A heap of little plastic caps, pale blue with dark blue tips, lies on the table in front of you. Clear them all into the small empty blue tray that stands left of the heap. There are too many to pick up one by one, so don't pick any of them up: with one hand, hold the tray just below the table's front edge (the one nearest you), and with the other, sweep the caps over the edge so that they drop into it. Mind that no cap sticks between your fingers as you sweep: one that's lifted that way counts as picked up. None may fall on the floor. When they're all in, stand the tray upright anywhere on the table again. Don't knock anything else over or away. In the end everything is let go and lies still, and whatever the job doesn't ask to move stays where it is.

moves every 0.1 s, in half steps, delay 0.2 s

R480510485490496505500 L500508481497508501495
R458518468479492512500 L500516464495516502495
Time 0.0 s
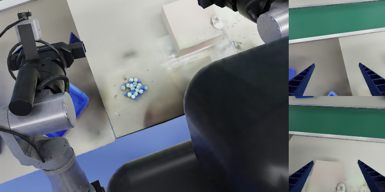C580 R543682360461559571588502547103e587677264 L444685321486560579598498518103e468678217

R450522461474490514500e514494528 L494522449492518504490e441482433
R448524461472490514500e523492531 L496524444490520503492e435474424
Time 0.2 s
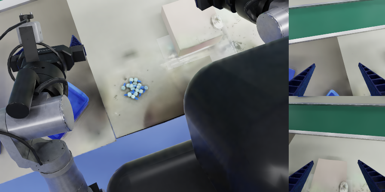C580 R541683358459560568588505548103e586677264 L444686320489561579599498515102e467678216

R467518474481492506500 L497520459493514502500
R463516472480494508500 L497516461495514502492
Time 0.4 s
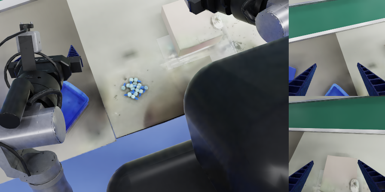C580 R534686353452565559585518550103e587677267 L444689313495563577600500506094e460676208

R452522462475492512500e514494522 L501522449493520502493
R463516472482492511500e531492521 L496518458493514502500
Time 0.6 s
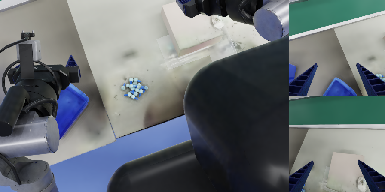C580 R531688350448568552583524551103e588676270 L444690309499565576600501500090e457674202

R467520474483492507500 L496518458493514502492e478478459
R452522462475492512500 L499524449492520504492
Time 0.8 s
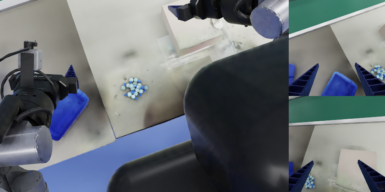C580 R526690346443569545580532551103e589676272 L444692304504567574600501493085e455672198

R462516470480494510500e515492518 L494522458493514502500
R465518473480494508500e526490524 L496520458493514502492
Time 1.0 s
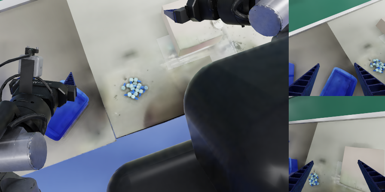C580 R522692343440570538577539551103e590675273 L445694300509568572599502486080e453670194

R456524463475490510500 L497522448490520503493
R463518472482492511500 L496520458491512501500
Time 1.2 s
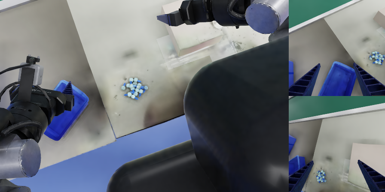C580 R518693339436571531574546549103e590675274 L444696296512570570598503480076e452668189

R463516472482492511500e511492517 L495520460493512502492
R452520462475490512500e514490522 L501524448493520502492
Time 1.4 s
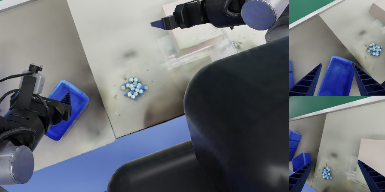C580 R513696336433570523571552547103e591674276 L444698291516572567596503474071e450665186

R467520474481494506500 L496520458493514502500
R465520473480494508500 L495520460493514502492
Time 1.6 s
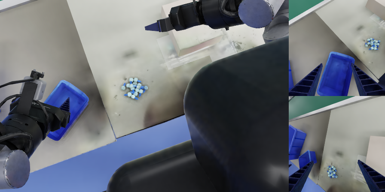C580 R509697332429568515567559545103e591673277 L445700286520574564594503467066e449663183

R452522462475490512500 L499522449491520501493
R464518470480494510500e505492517 L496520458492514499500
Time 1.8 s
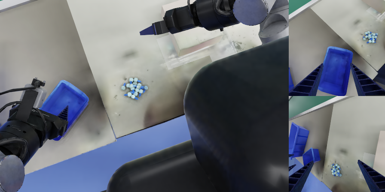C580 R505699329427567509564564542103e591673278 L444702282523576561592503462062e449661180

R463516472480494510500e508492520 L497520459493514502492
R456524463475490510500 L499524447492520504492
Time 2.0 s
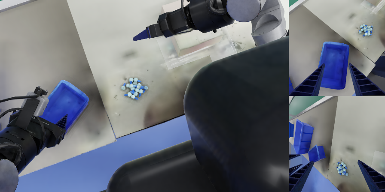C580 R500701326423564500559571538103e589673279 L444704277527577558589502455057e448659178

R462518470480494508500 L498518457493514502500
R467518474482494509500 L498516463494510500493
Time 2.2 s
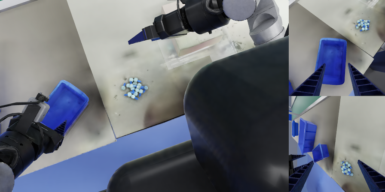C580 R496703322421561493555576534103e589672281 L444706273530579554586502449052e447657177

R462516470480492510500e493492519 L501516462494514500493
R465518473480494508500e497490522 L498516463493512502500e482472485
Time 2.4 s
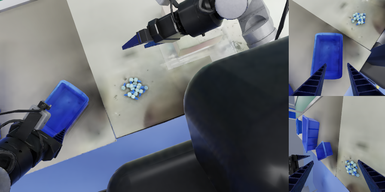C580 R492704319419558487552580530103e587672282 L444708269532580551583502445049e447655175

R484514486490496503500 L497510478496506501500e483474488
R484510486490498503500 L501506490
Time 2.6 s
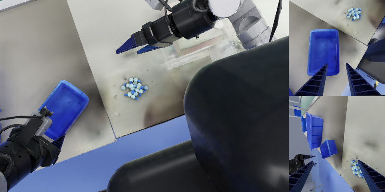C580 R488706316417553481548584525103e586672283 L444709265534581547580501441044e446653174

R480508485490496505500 L501502498
R482508485490496505500e499492516
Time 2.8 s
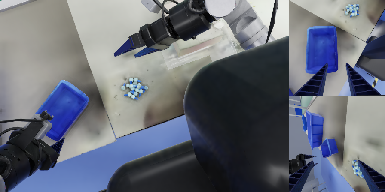C580 R487707315417551478547585523103e585671284 L444710263535582546579500439044e445651172

R487506489492498504500e506490519 Le487484495
R492510493496498501500 Le485480495
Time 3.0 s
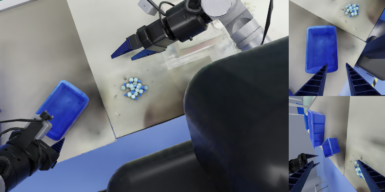C580 R484707313416548475544587520103e584671285 L444710263535582546579500439044e444651172

R491506490495498502500 L501504496
R490504492495498502500
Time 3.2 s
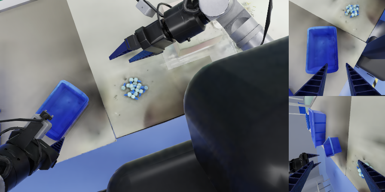C580 R483708312416547473543588518103e584670286 L444710264535582546579500439044e443650172

R492504493495498502500e502492513
R492504493495498502500e503492516 Le485480495
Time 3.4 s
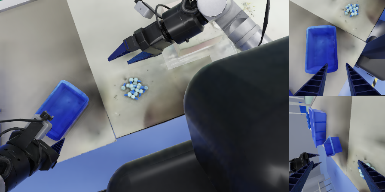C580 R482709311416546472542589517103e583670287 L444710263535582546579500439044e443649172

R497508497 Le483478494
R497502497
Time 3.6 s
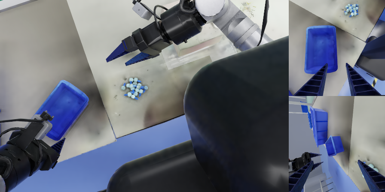C580 R481709310415544470541590516103e583669288 L444710263535582546579500439044e443649172

hold
hold
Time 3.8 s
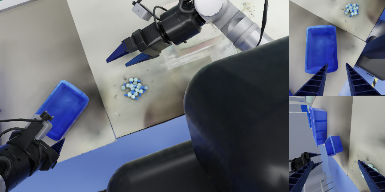C580 R481709310415544470541590515103e583669288 L444710263535582545579500439044e442647171

hold
hold
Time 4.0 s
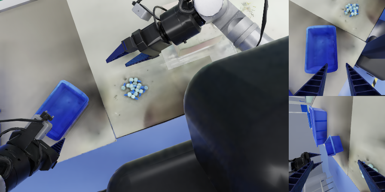C580 R481709310415544470541590515103e583669288 L444710263535582546579500439044e442647171

hold
hold
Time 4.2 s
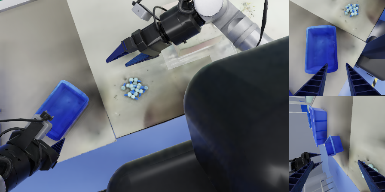C580 R481709310415544470541590515103e583669288 L444710263535582546579500439044e441647171

hold
L497524497500498500500
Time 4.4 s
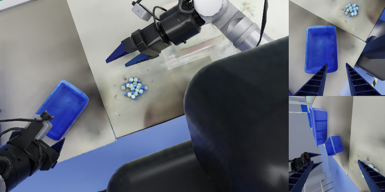C580 R481709310415544470541590515103e583669288 L444710263535582546579500439044e441647171

L495548496500494500500
L497536497
L503528503e494498504
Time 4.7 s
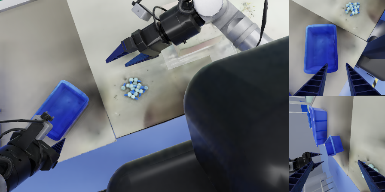C580 R481709310415544470541590515103e583669288 L444714263534582546580500440044e442647171

L502532511e489498507
L504532508
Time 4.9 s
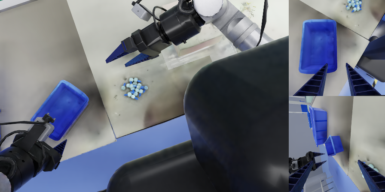C580 R481709310415544470541590515103e583669288 L444717263534582546581500441044e443648171

L502518507
L504512508
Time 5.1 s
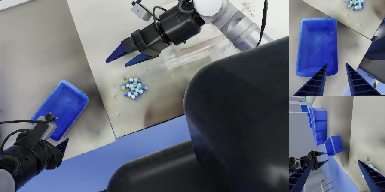C580 R481709310415544470541590515103e583669288 L444721263534582546581500441044e442648172

L505512510e485492505
L505512510e479486505
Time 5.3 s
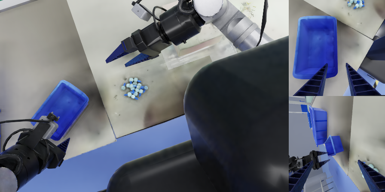C580 R481709310415544470541590515103e583669288 L444723264534582546581499441044e442649172

L504510508
L504510508
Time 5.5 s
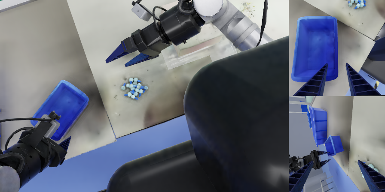C580 R481709310415544470541590515103e583669288 L445724265534582547581500441044e441648173

L502508507
L504508508e485490505
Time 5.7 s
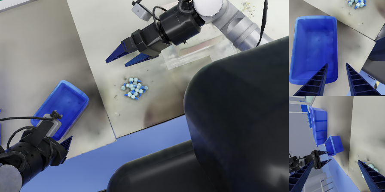C580 R481709310415544470541590515103e583669288 L445725265534582546581500441044e440648174

L503508510e481486506
L501504504500500500460
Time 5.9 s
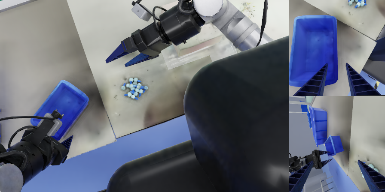C580 R481709310415544470541590515103e583669288 L446726266534582546581500441044e439648174

L501500503500500500460
L499498502500500500472
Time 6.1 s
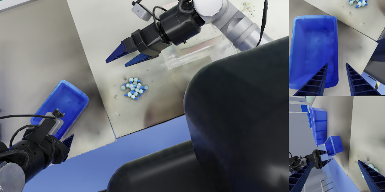C580 R481709310415544470541590515103e583669288 L446727266534582546581500441036e437647175

L499498502502500501492
L499500502500500500493
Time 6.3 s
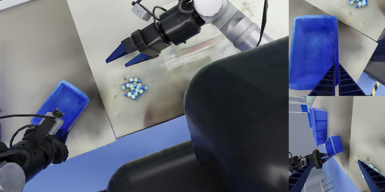C580 R481709310415544470541590515103e583669288 L446727266534582546581499442008e437646175

L500500500500500500493
hold
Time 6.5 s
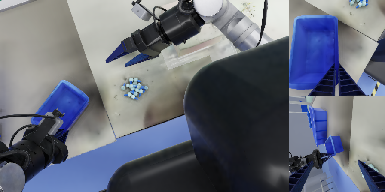C580 R481709310415544470541590515103e583669288 L446727267534582547581500442008e437646175

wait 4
L504472495
L508444488
L528454474501514503493
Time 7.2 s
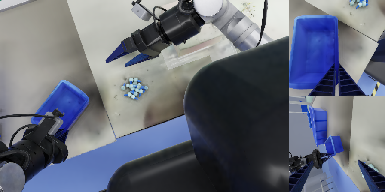C580 R481709310415544470541590515103e583669288 L446726266534582547581500442007e437646174

L546480459501524503493
Re509492512 L545492461498522499493e491462484
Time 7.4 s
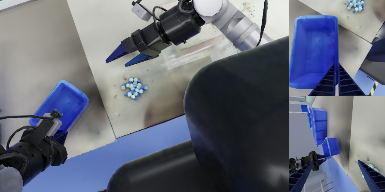C580 R481709310415544470541590515103e583669288 L448720265534582546580500440007e437643172

Re512492515 L545496463498522499493e484460490
R502504501 L553498457500526500493
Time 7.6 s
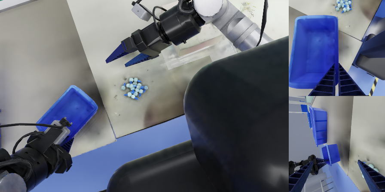C580 R481709310415544470541590515103e584669289 L452719260538582543575500434007e437639170

L556500456501524498493
L557500463501522498493
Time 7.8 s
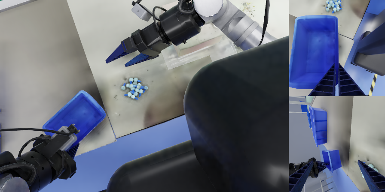C580 R481709310415544470541590515103e585668290 L457719256541582539569500427007e436636169

L562502467501522498493e482470502
L564502467500522500493e474468508
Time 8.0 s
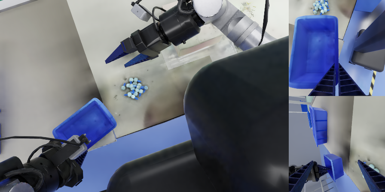C580 R481709310415544470541590515103e584668290 L463719251545582536562500422007e436634167

Re509492512 L566504468500518500493
Re509492512 L572502476501514498493
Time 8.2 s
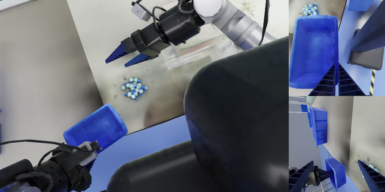C580 R481709310415544470541590515103e585668290 L469719248547582532556500417007e435631167

L573502479501512498493e490502509
L546500489501510498493e476490519
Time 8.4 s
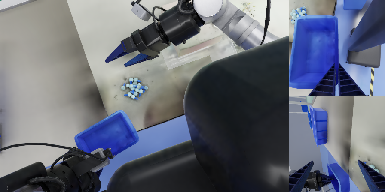C580 R481709310415544470541590515103e585667291 L476720245549582529551500414007e434630167

L546500489501510498493
L560504487500512500493
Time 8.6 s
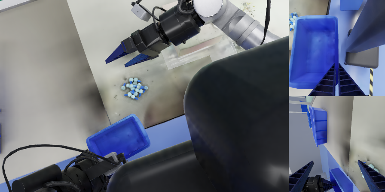C580 R481709310415544470541590515103e586667291 L482720243550582527547500412007e434631168

L575502484501514498493e502530511
L549498494503508499493e485512518
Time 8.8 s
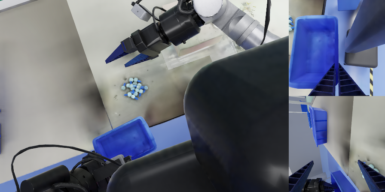C580 R481709310415544470541590515103e586667291 L487721241551582525544500410007e434632169

L546508490501508498493
L555524489500512500493
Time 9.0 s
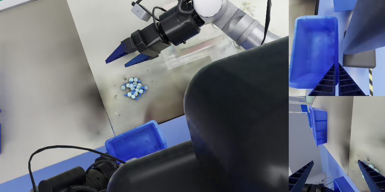C580 R481709310415544470541590515103e586667291 L493722240552582523541500409007e435634169

Re505494510 L563526488500512500493
Re507492511 L539544497500506500493e505538521
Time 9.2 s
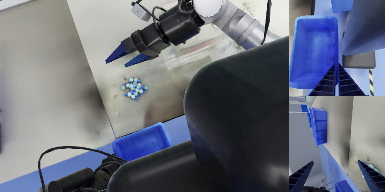C580 R481709310415544470541590515103e586667291 L499723238553582521537500407007e436638170

L518562502e489530532
L506572502
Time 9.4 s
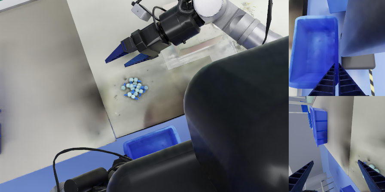C580 R481709310415544470541590515103e587667292 L505726237554582520534500406007e439643171

L506542502
L503542503e490516524
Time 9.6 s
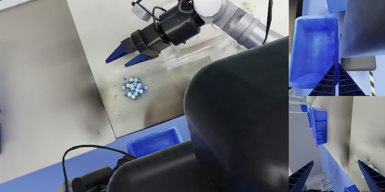C580 R481709310415544470541590515103e587666292 L506733237554582519534500406007e438646173

L506560506e490524535
L502562501
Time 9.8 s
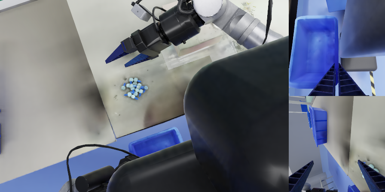C580 R481709310415544470541590515103e587666292 L507738238554582519534499406007e439649175

L503550503
L502546507
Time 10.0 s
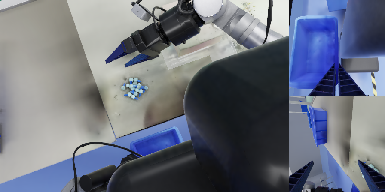C580 R481709310415544470541590515103e587666292 L507744238554582519534500406007e439651178

R489520494 L500530513e483514536
R481536489 L496514518e474506539
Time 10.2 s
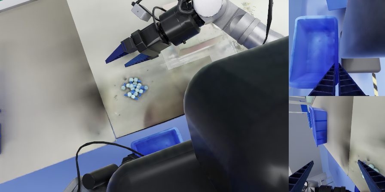C580 R481709310415544470541590515103e587666292 L508749238554582519534500406007e439654180

R486528487 L493506514
R495524496 L493502519
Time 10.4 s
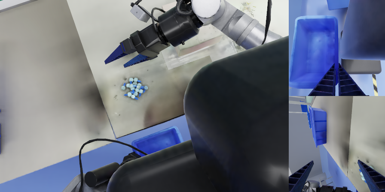C580 R479712309415544470541590515103e586667292 L508751239554582519534499406007e438655183

R498528499 L491500525
R497526497 L492500529
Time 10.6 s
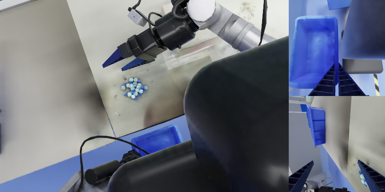C580 R478715308415544470541590515103e584667291 L508752241554582519534500406007e437656186

R496518499 L493500525e484502528
R498510499e499494510 L494500517e483498524
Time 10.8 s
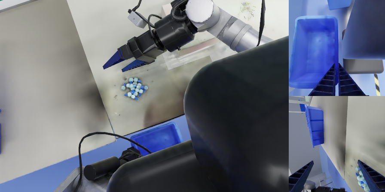C580 R478718308415544470541590516103e582667291 L507752243554582519534500406007e436656188

Re504492512 L494500511
R503504499 L496500511
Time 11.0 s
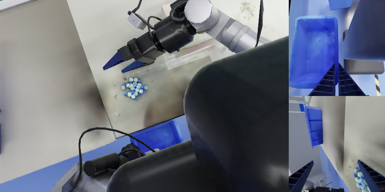C580 R478719308415544470541590515103e582667291 L507752245554582519534499406007e435657190

L495500513
L495500513
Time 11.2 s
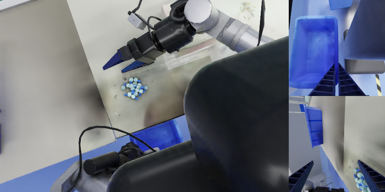C580 R478719308415544470541590515103e582667292 L506752246554582519534500406007e434657191

L497500516
L497500514
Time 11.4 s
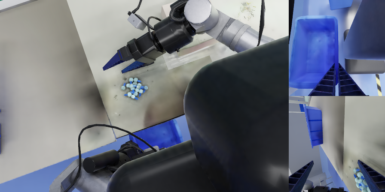C580 R478720308415544470541590515103e582667292 L506752247554582519534500406007e434657192

L497500509
L499500504
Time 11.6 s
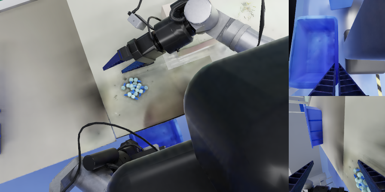C580 R478720308415544470541590515103e582667292 L506752248554582519534500406007e434657193

hold
L499500504
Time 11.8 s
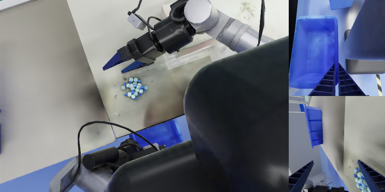C580 R478719308415544470541590515103e582667292 L506752249554582519534500406007e434657193

L499500504
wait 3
R500504500
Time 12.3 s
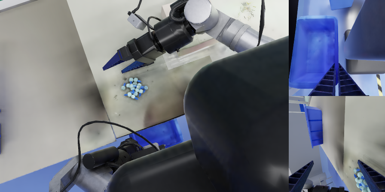C580 R478719308415544470541590515103e582667292 L506752249554582519534500406007e434657193

R500508500
R500512500
R498510499
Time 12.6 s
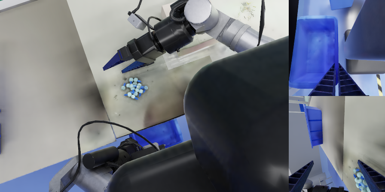C580 R478720308415544470541590515103e582667292 L506752249554582519534500406007e434657193

R498510499
R497508501
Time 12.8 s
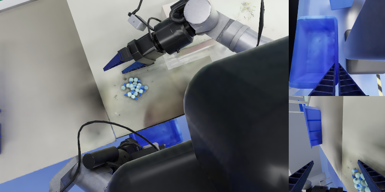C580 R478721308415544470541590515103e582667292 L506752249554582519534500406007e434657193

R499508502
R500500500
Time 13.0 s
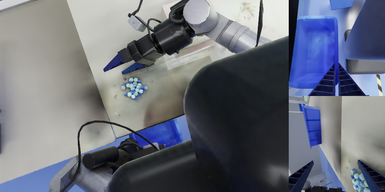C580 R478722308415544470541590515103e581667292 L506752249554582519534500406007e434657193

R500500500
hold
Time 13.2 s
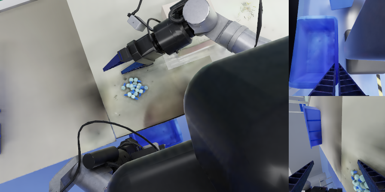C580 R477722308415543470541590515102e580667292 L506752249554582519534500406007e434657193

hold
hold
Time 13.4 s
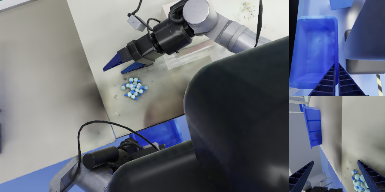C580 R477722308415544470541590515102e581667292 L506752249554582519534500406007e434657193

R510502489
R519500477
R523500457
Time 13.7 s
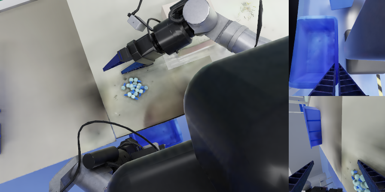C580 R478722307415544470541590515102e581667292 L506752249554582519534500406007e434657193

R521498440
R522498431
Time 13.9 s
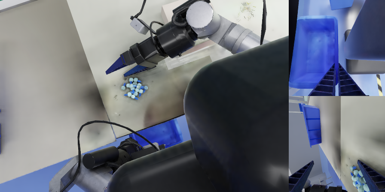C580 R480722305415544470541590515102e585668289 L506752249554582519534500406007e434657193

R524498432
R523498434
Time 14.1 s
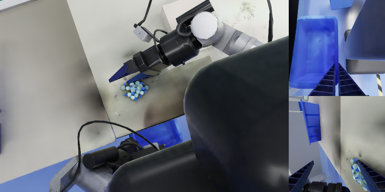C580 R482722298415544470541590515102e590670286 L506752249554582519534500406007e434657193

R523498434
R522498438
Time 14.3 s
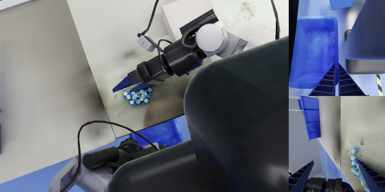C580 R485722292415544470541590515102e595671281 L506752249554582519534500406007e434657193

R518498443
R517498445 Le493496508
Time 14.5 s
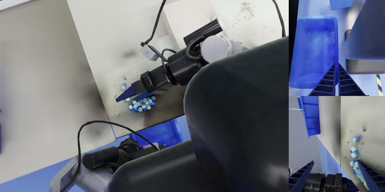C580 R487722285415544470541590515102e599672277 L506752249554582519534500406007e434657193

R519498445 Le493496508
R518498447
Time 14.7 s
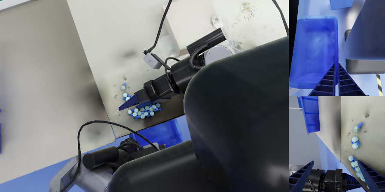C580 R489722279415544470541590515102e602672274 L506752249554582519534500406007e434657194

R518498447
R518498447
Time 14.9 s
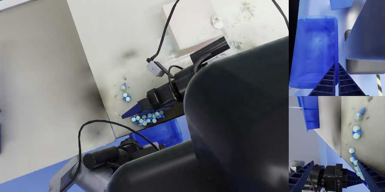C580 R491722274415544470541590515102e605672270 L506752249554582519534500406007e433657194

R519500445e520500454
R512486466e514500467
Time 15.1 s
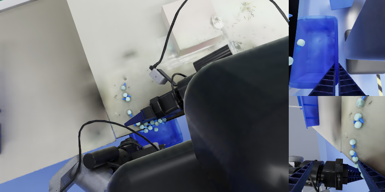C580 R493722269415544470541590515102e608672266 L506752250554582519534500406007e433657194

R505472487
R488460523
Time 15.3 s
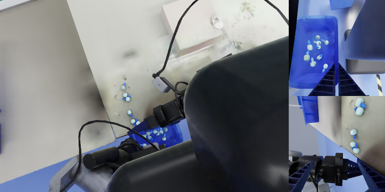C580 R495722263415544470541590515102e610672263 L506752249554582519534500406007e433657194

R477458543
R464472560 L492500497
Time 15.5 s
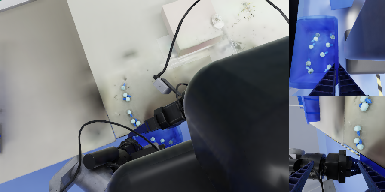C580 R495719263415544470541590514102e611672262 L506752249554582519534500406007e433657194

R460490560 L485500495
R460500560 L483500494
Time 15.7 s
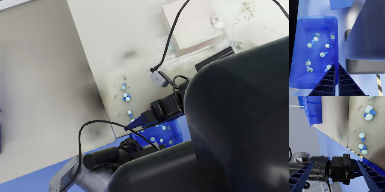C580 R492715268415544470541590515102e609672266 L505752249554582519534500406007e433657194

R477500536 L491500497
R474500538 L491500495
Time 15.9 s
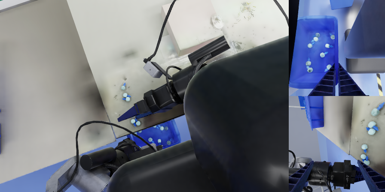C580 R489714273415544470541590515102e605672270 L504752249554582519534500406007e432656194

R466502550 L487500494
R457498563 L484502492
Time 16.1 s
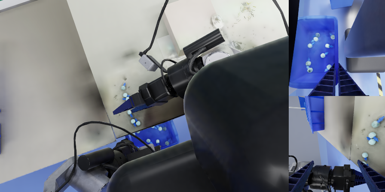C580 R485715278415544470541590515102e601673274 L502752249554582519534500406007e431655194

R477500536 L489500496
R475498536 L489500496
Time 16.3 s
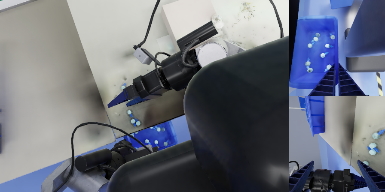C580 R481715283415544470541590515102e596673277 L501752248554582519534500406007e430654194

R466500548 L487500495
R464496553 L486500493e483484511
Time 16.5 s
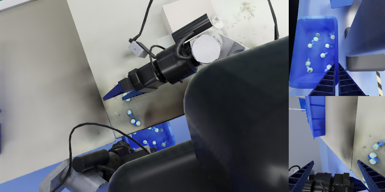C580 R478715287415544470541590515102e592672280 L500752247554582519534500406007e429653194

R476500538 L489500494e485488512
R479500531 L491500497
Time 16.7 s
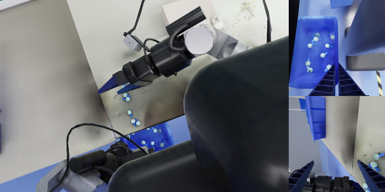C580 R475715292415544470541590515102e588671283 L498752247554582519534500406007e428652195

R482500528 L492500497
R485498524 L492500497
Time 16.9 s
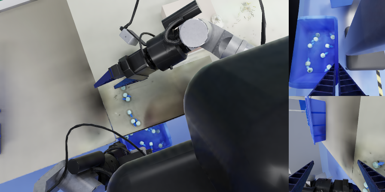C580 R472715296415544470541590515102e585670286 L497752246554582519534500406007e426650196

R487498519 L495500496
R488498515 L495500496
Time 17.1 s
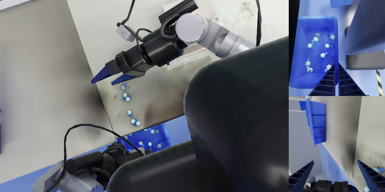C580 R470715298415544470541590515102e582669288 L496752246554582519534500406007e426650196

R492498512e492486523 L497500497
R492498510e496486524 L496500499
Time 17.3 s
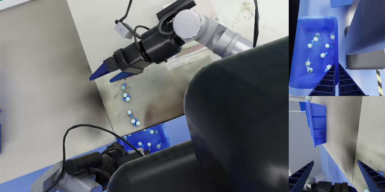C580 R469715300415544470541590515102e580669289 L496752246554582519534500406007e426649196

R494504511 L496500499e492494512
R493502508 L496502499e490492511
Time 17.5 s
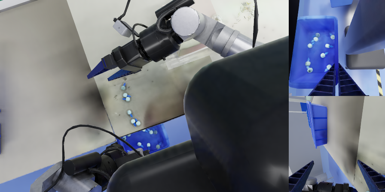C580 R468714301415543470541590515102e580667291 L495752246554582519534500406007e425649196

R493498508 L496502499
R495498507
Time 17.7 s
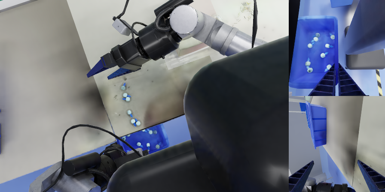C580 R468715302415544470541590515102e579667292 L495752246554582519534500406007e424648197

R499498504
R499498502
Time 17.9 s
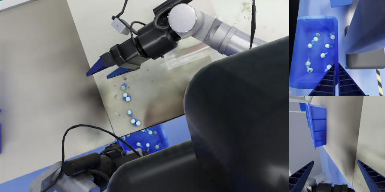C580 R467715303415544470541590515102e578666292 L495752246554582519534500406007e424648198

hold
hold
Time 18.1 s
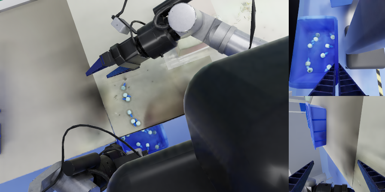C580 R467715303415544470541590515102e578666293 L494752246554582519534500406007e424648198

R498496499
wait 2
R499512497
R497526497
R499536497
R501536498
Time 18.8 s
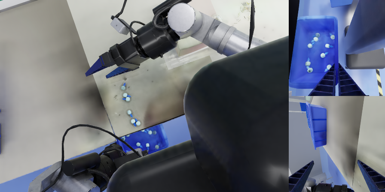C580 R467715303415544470541590516102e577666292 L494752246554582519534500406007e424648198

R505524487
R510512476
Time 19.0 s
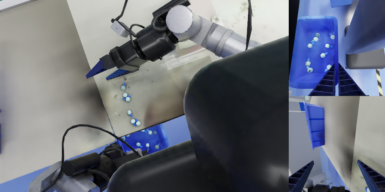C580 R466720302415544470541590516102e575667291 L494752246554582519534500406007e424648198

R518506455e541510491
R522504442e553512487
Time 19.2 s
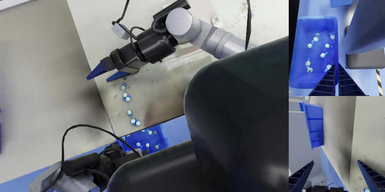C580 R467721301415543470541590515102e576667290 L494752246554582519534500406007e424648198

R524504430
R524502432
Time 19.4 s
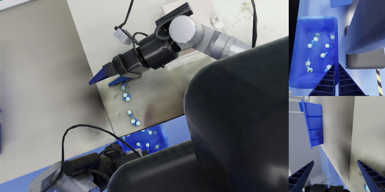C580 R468722298415544471541590514102e579668289 L494752246554582519534500406007e424648198

R525500435
R523500434
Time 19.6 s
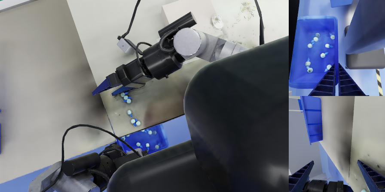C580 R471722290415544470541590515102e585670286 L494752246554582519534500406007e424648198

R521500440
R519500445
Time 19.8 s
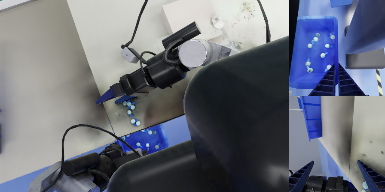C580 R473722283415544470541590515102e590671283 L494752246554582519534500406007e424648198

R520502448
R519502445
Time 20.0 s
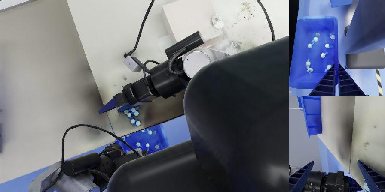C580 R475722277415544470541590515102e593672280 L494752246554582519534500406007e424648198

R518502447
R518500447
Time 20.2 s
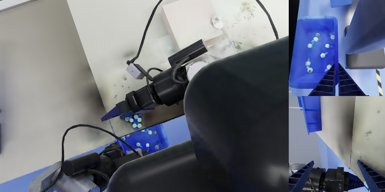C580 R477722273415544470541590515102e596672278 L494752246554582519534500406007e424648198

R520500448
R521500446
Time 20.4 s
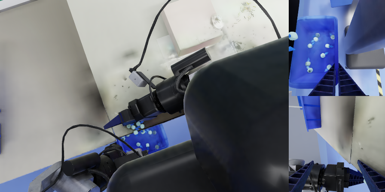C580 R479722267415544470541590515102e599673275 L494752246554582519534500406007e424648198

R512488466e517504470
R505474485e508502482
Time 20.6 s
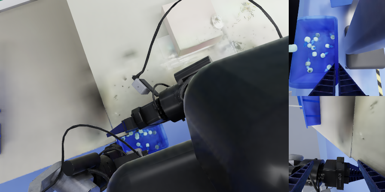C580 R481722262415544470541590515102e601673272 L494752246554582519534500406007e424648198

R498454518
R500446536
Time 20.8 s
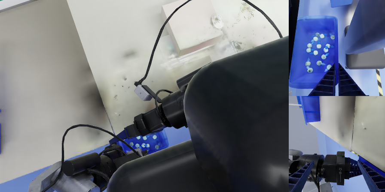C580 R482721259416544470541590515102e603673270 L494752246554582519534500406007e424648198

R496458560
R493476568
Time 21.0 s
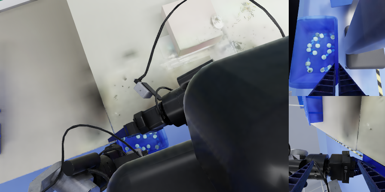C580 R482716261415544469541590514102e603673271 L494752246554582519534500406007e424648198

R494486572
R495488570
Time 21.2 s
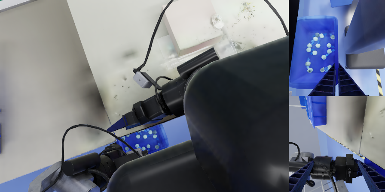C580 R482711267415543469541590515102e603672275 L494752246554582519534500406007e424648198

R494488572
R494490572
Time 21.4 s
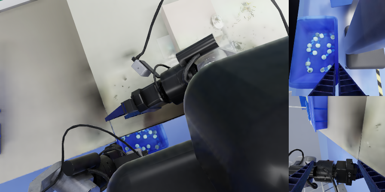C580 R481710274415543469541590515102e601670279 L494752246554582519534500406007e424648198

R494488572e474492527
R493488568e472494524
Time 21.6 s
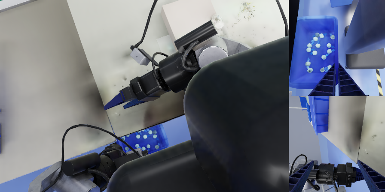C580 R480708281415543469541590515102e599669283 L494752246554582519534500406007e424648198

R493488561
R497492545
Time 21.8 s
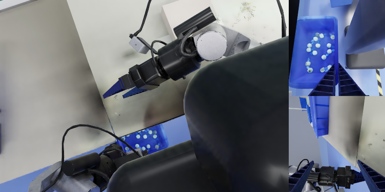C580 R479707288415544469541590515102e597668286 L494752246554582519534500406007e424648198

R496494535
R496496528
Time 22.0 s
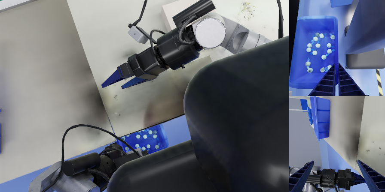C580 R479705294415544470541590515102e595667289 L494752246554582519534500406007e424648198

R497496527
R498498523
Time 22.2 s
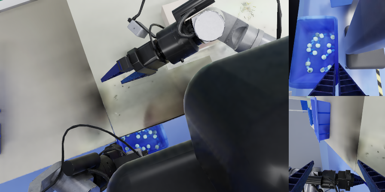C580 R479705297415544470541590515102e594667290 L494752246554582519534500406007e424648198

R498498518
R499498515
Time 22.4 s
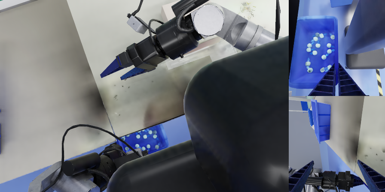C580 R478704300415544470541590515102e592666292 L494752246554582519534500406007e424648198

R500498513
R500498513
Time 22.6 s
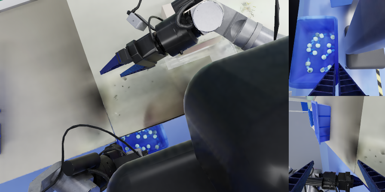C580 R478704301415544470541590515102e592666293 L494752246554582519534500406007e424648198

R498498512
R498498512
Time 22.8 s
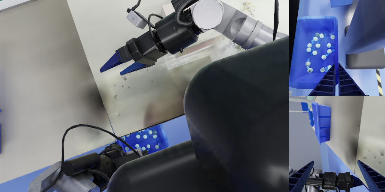C580 R478704303415544470541590515102e591665293 L494752246554582519534500406007e424648198

R500500506
hold
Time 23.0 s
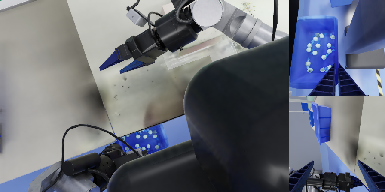C580 R478703304415544470541590515102e591665294 L494752246554582519534500406007e424648198

hold
hold
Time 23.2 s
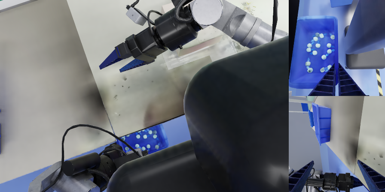C580 R478703304415544470541590515102e590665294 L494752246554582519534500406007e424648198

L505500487
L509500474
L518500455
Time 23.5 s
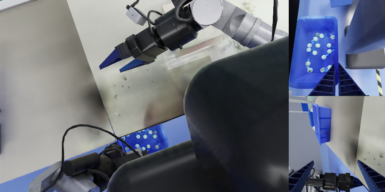C580 R478703304415544470541590515102e590665294 L494752245554582519534500406007e424648197

L520500448
L518488460
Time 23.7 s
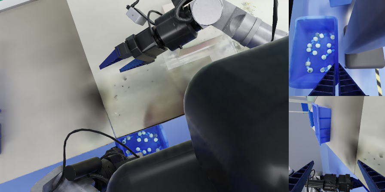C580 R478703304415544470541590515102e590665294 L495752242553582519533500406007e425648195

L512478479
L505452493
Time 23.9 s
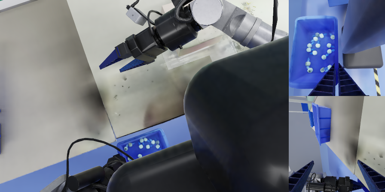C580 R478703304415544470541590515102e590665294 L497752237554582519533500406007e426647191

L502430494
L506408502
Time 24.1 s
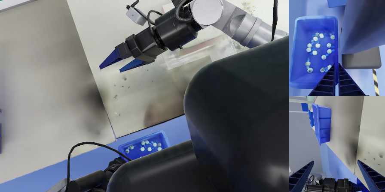C580 R478703304415544470541590515102e590665294 L498749235554582519534500406007e426645189

L506396500
L502398513
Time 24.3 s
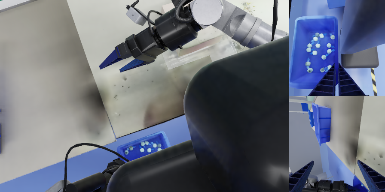C580 R478703304415544470541590515102e590665294 L498741235553582519534500406007e424640187

L496404524
L488444547
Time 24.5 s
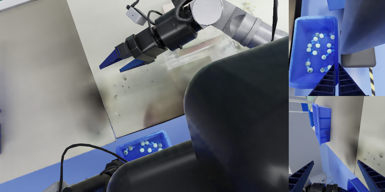C580 R478703304415544470541590515102e590665294 L498730235553582519534499406007e421633186

L481484566
L474500569
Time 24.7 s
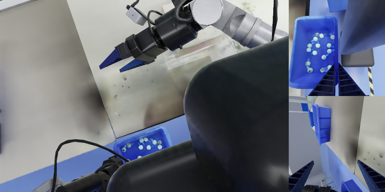C580 R478703304415544470541590515102e590665294 L497722238554582519534499406007e418628189

L474502567
L476502570
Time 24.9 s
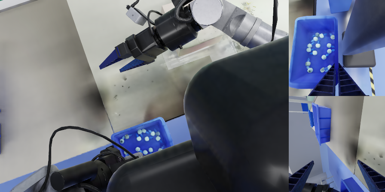C580 R478703304415544470541590515102e590665294 L495721244554582519534499406007e416629193

L476502568
L476502562
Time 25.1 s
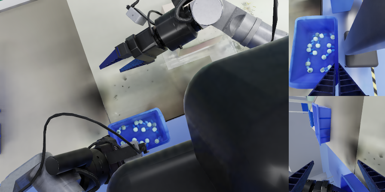C580 R478703304415544470541590515102e590665294 L493721251554582518534499406007e415630197

L479502554
L484504547
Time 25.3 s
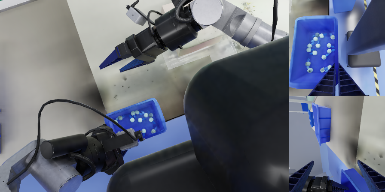C580 R478703304415544470541590515102e590665294 L490721258554582519534499406007e415632201

L488504536
L491502526
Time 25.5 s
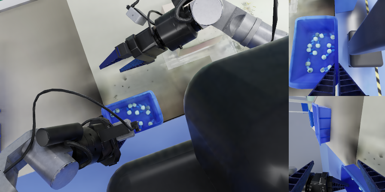C580 R478703304415544470541590515102e590665294 L488721263554582519534499406007e414633205

L494508517
L496512511
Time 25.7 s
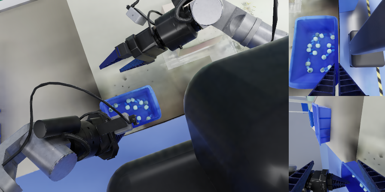C580 R478703304415544470541590515102e590665294 L487722266554582519534500406007e414634206

L497514508
L498512506
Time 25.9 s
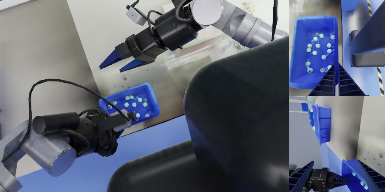C580 R478703304415544470541590515102e590665294 L486723268554582519534500406007e415634207

L501510504
L501510504
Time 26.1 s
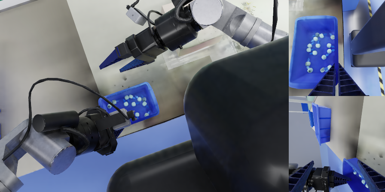C580 R478703304415544470541590515102e590665294 L486724268554582519534500406007e415635208

L500510506
L501508504
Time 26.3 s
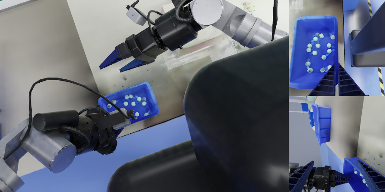C580 R478703304415544470541590515102e590665294 L486725269554582519534500406007e415636208

L499504502
hold
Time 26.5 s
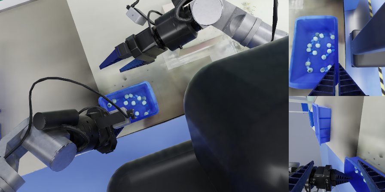C580 R478703304415544470541590515102e590665294 L486726269554582519534500406007e415637209

hold
hold
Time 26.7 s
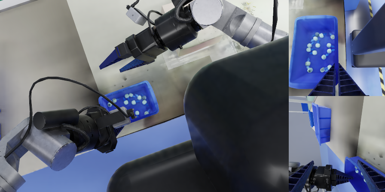C580 R478703304415544470541590515102e590665294 L486726270554582519534500406007e416637209

hold
L500502500500500500524
L500502500500500500524
L501500498500500500518
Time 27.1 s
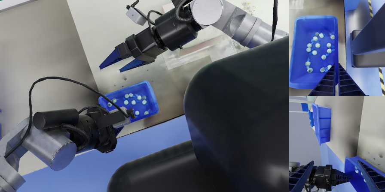C580 R478703304415544470541590515102e590665294 L486726270554582519534500406010e416637209

hold
hold
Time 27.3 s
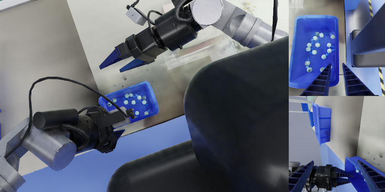C580 R478703304415544470541590515102e590665294 L486726270554582519534500406029e416637209

hold
hold
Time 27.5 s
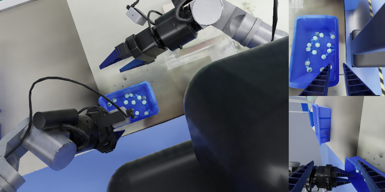C580 R478703304415544470541590515102e590665294 L486726270554582519534500406031e415637209

L491482497500500500510
L479462493500500500510
L475448493502500501517
L477444494501500498512
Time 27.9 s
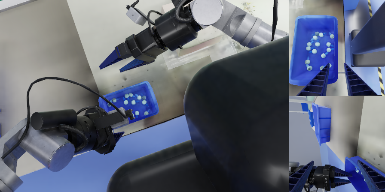C580 R478703304415544470541590515102e590665294 L484724269554582519534500406038e414634208

L479438493501500498516
L479438495502500501511
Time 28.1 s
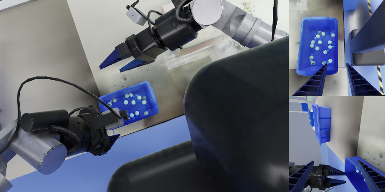C580 R478703304415544470541590515102e590665294 L482718268554582519534500406049e413628207

L491464497502502501506
L497490501
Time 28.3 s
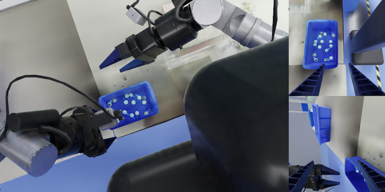C580 R478703304415544470541590515102e590665294 L479712267554582519534500406059e411621206

hold
hold
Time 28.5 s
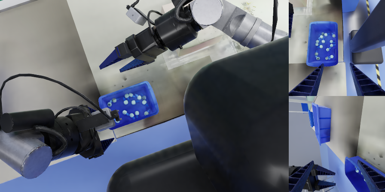C580 R478703304415544470541590515102e590665294 L478709267554582520534500406062e411617206

hold
hold
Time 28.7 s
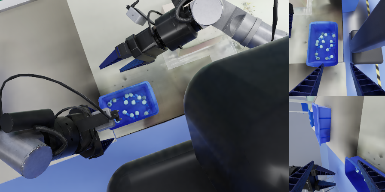C580 R478703304415544470541590515102e590665294 L478709267554582520534500406062e411617206

hold
hold
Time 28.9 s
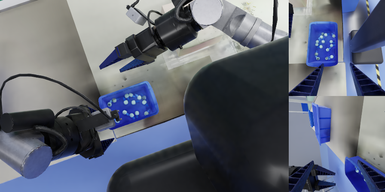C580 R478703304415544470541590515102e590665294 L478709267554582519534500406062e411617206

hold
hold
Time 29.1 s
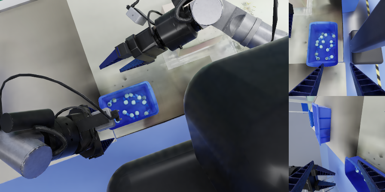C580 R478703304415544470541590515102e590665294 L478709267554582519534500406062e411617206

hold
hold
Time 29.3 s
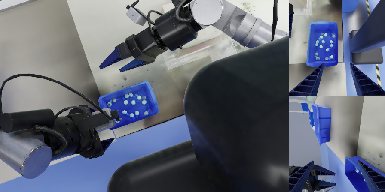C580 R478703304415544470541590515102e590665294 L478709267554582520534500406062e411617206

hold
hold
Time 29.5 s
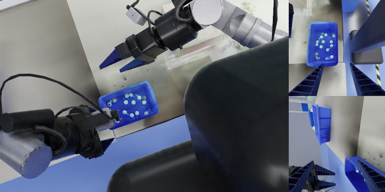C580 R478703304415544470541590515102e590665294 L478709267554582520534500406062e411617206

done
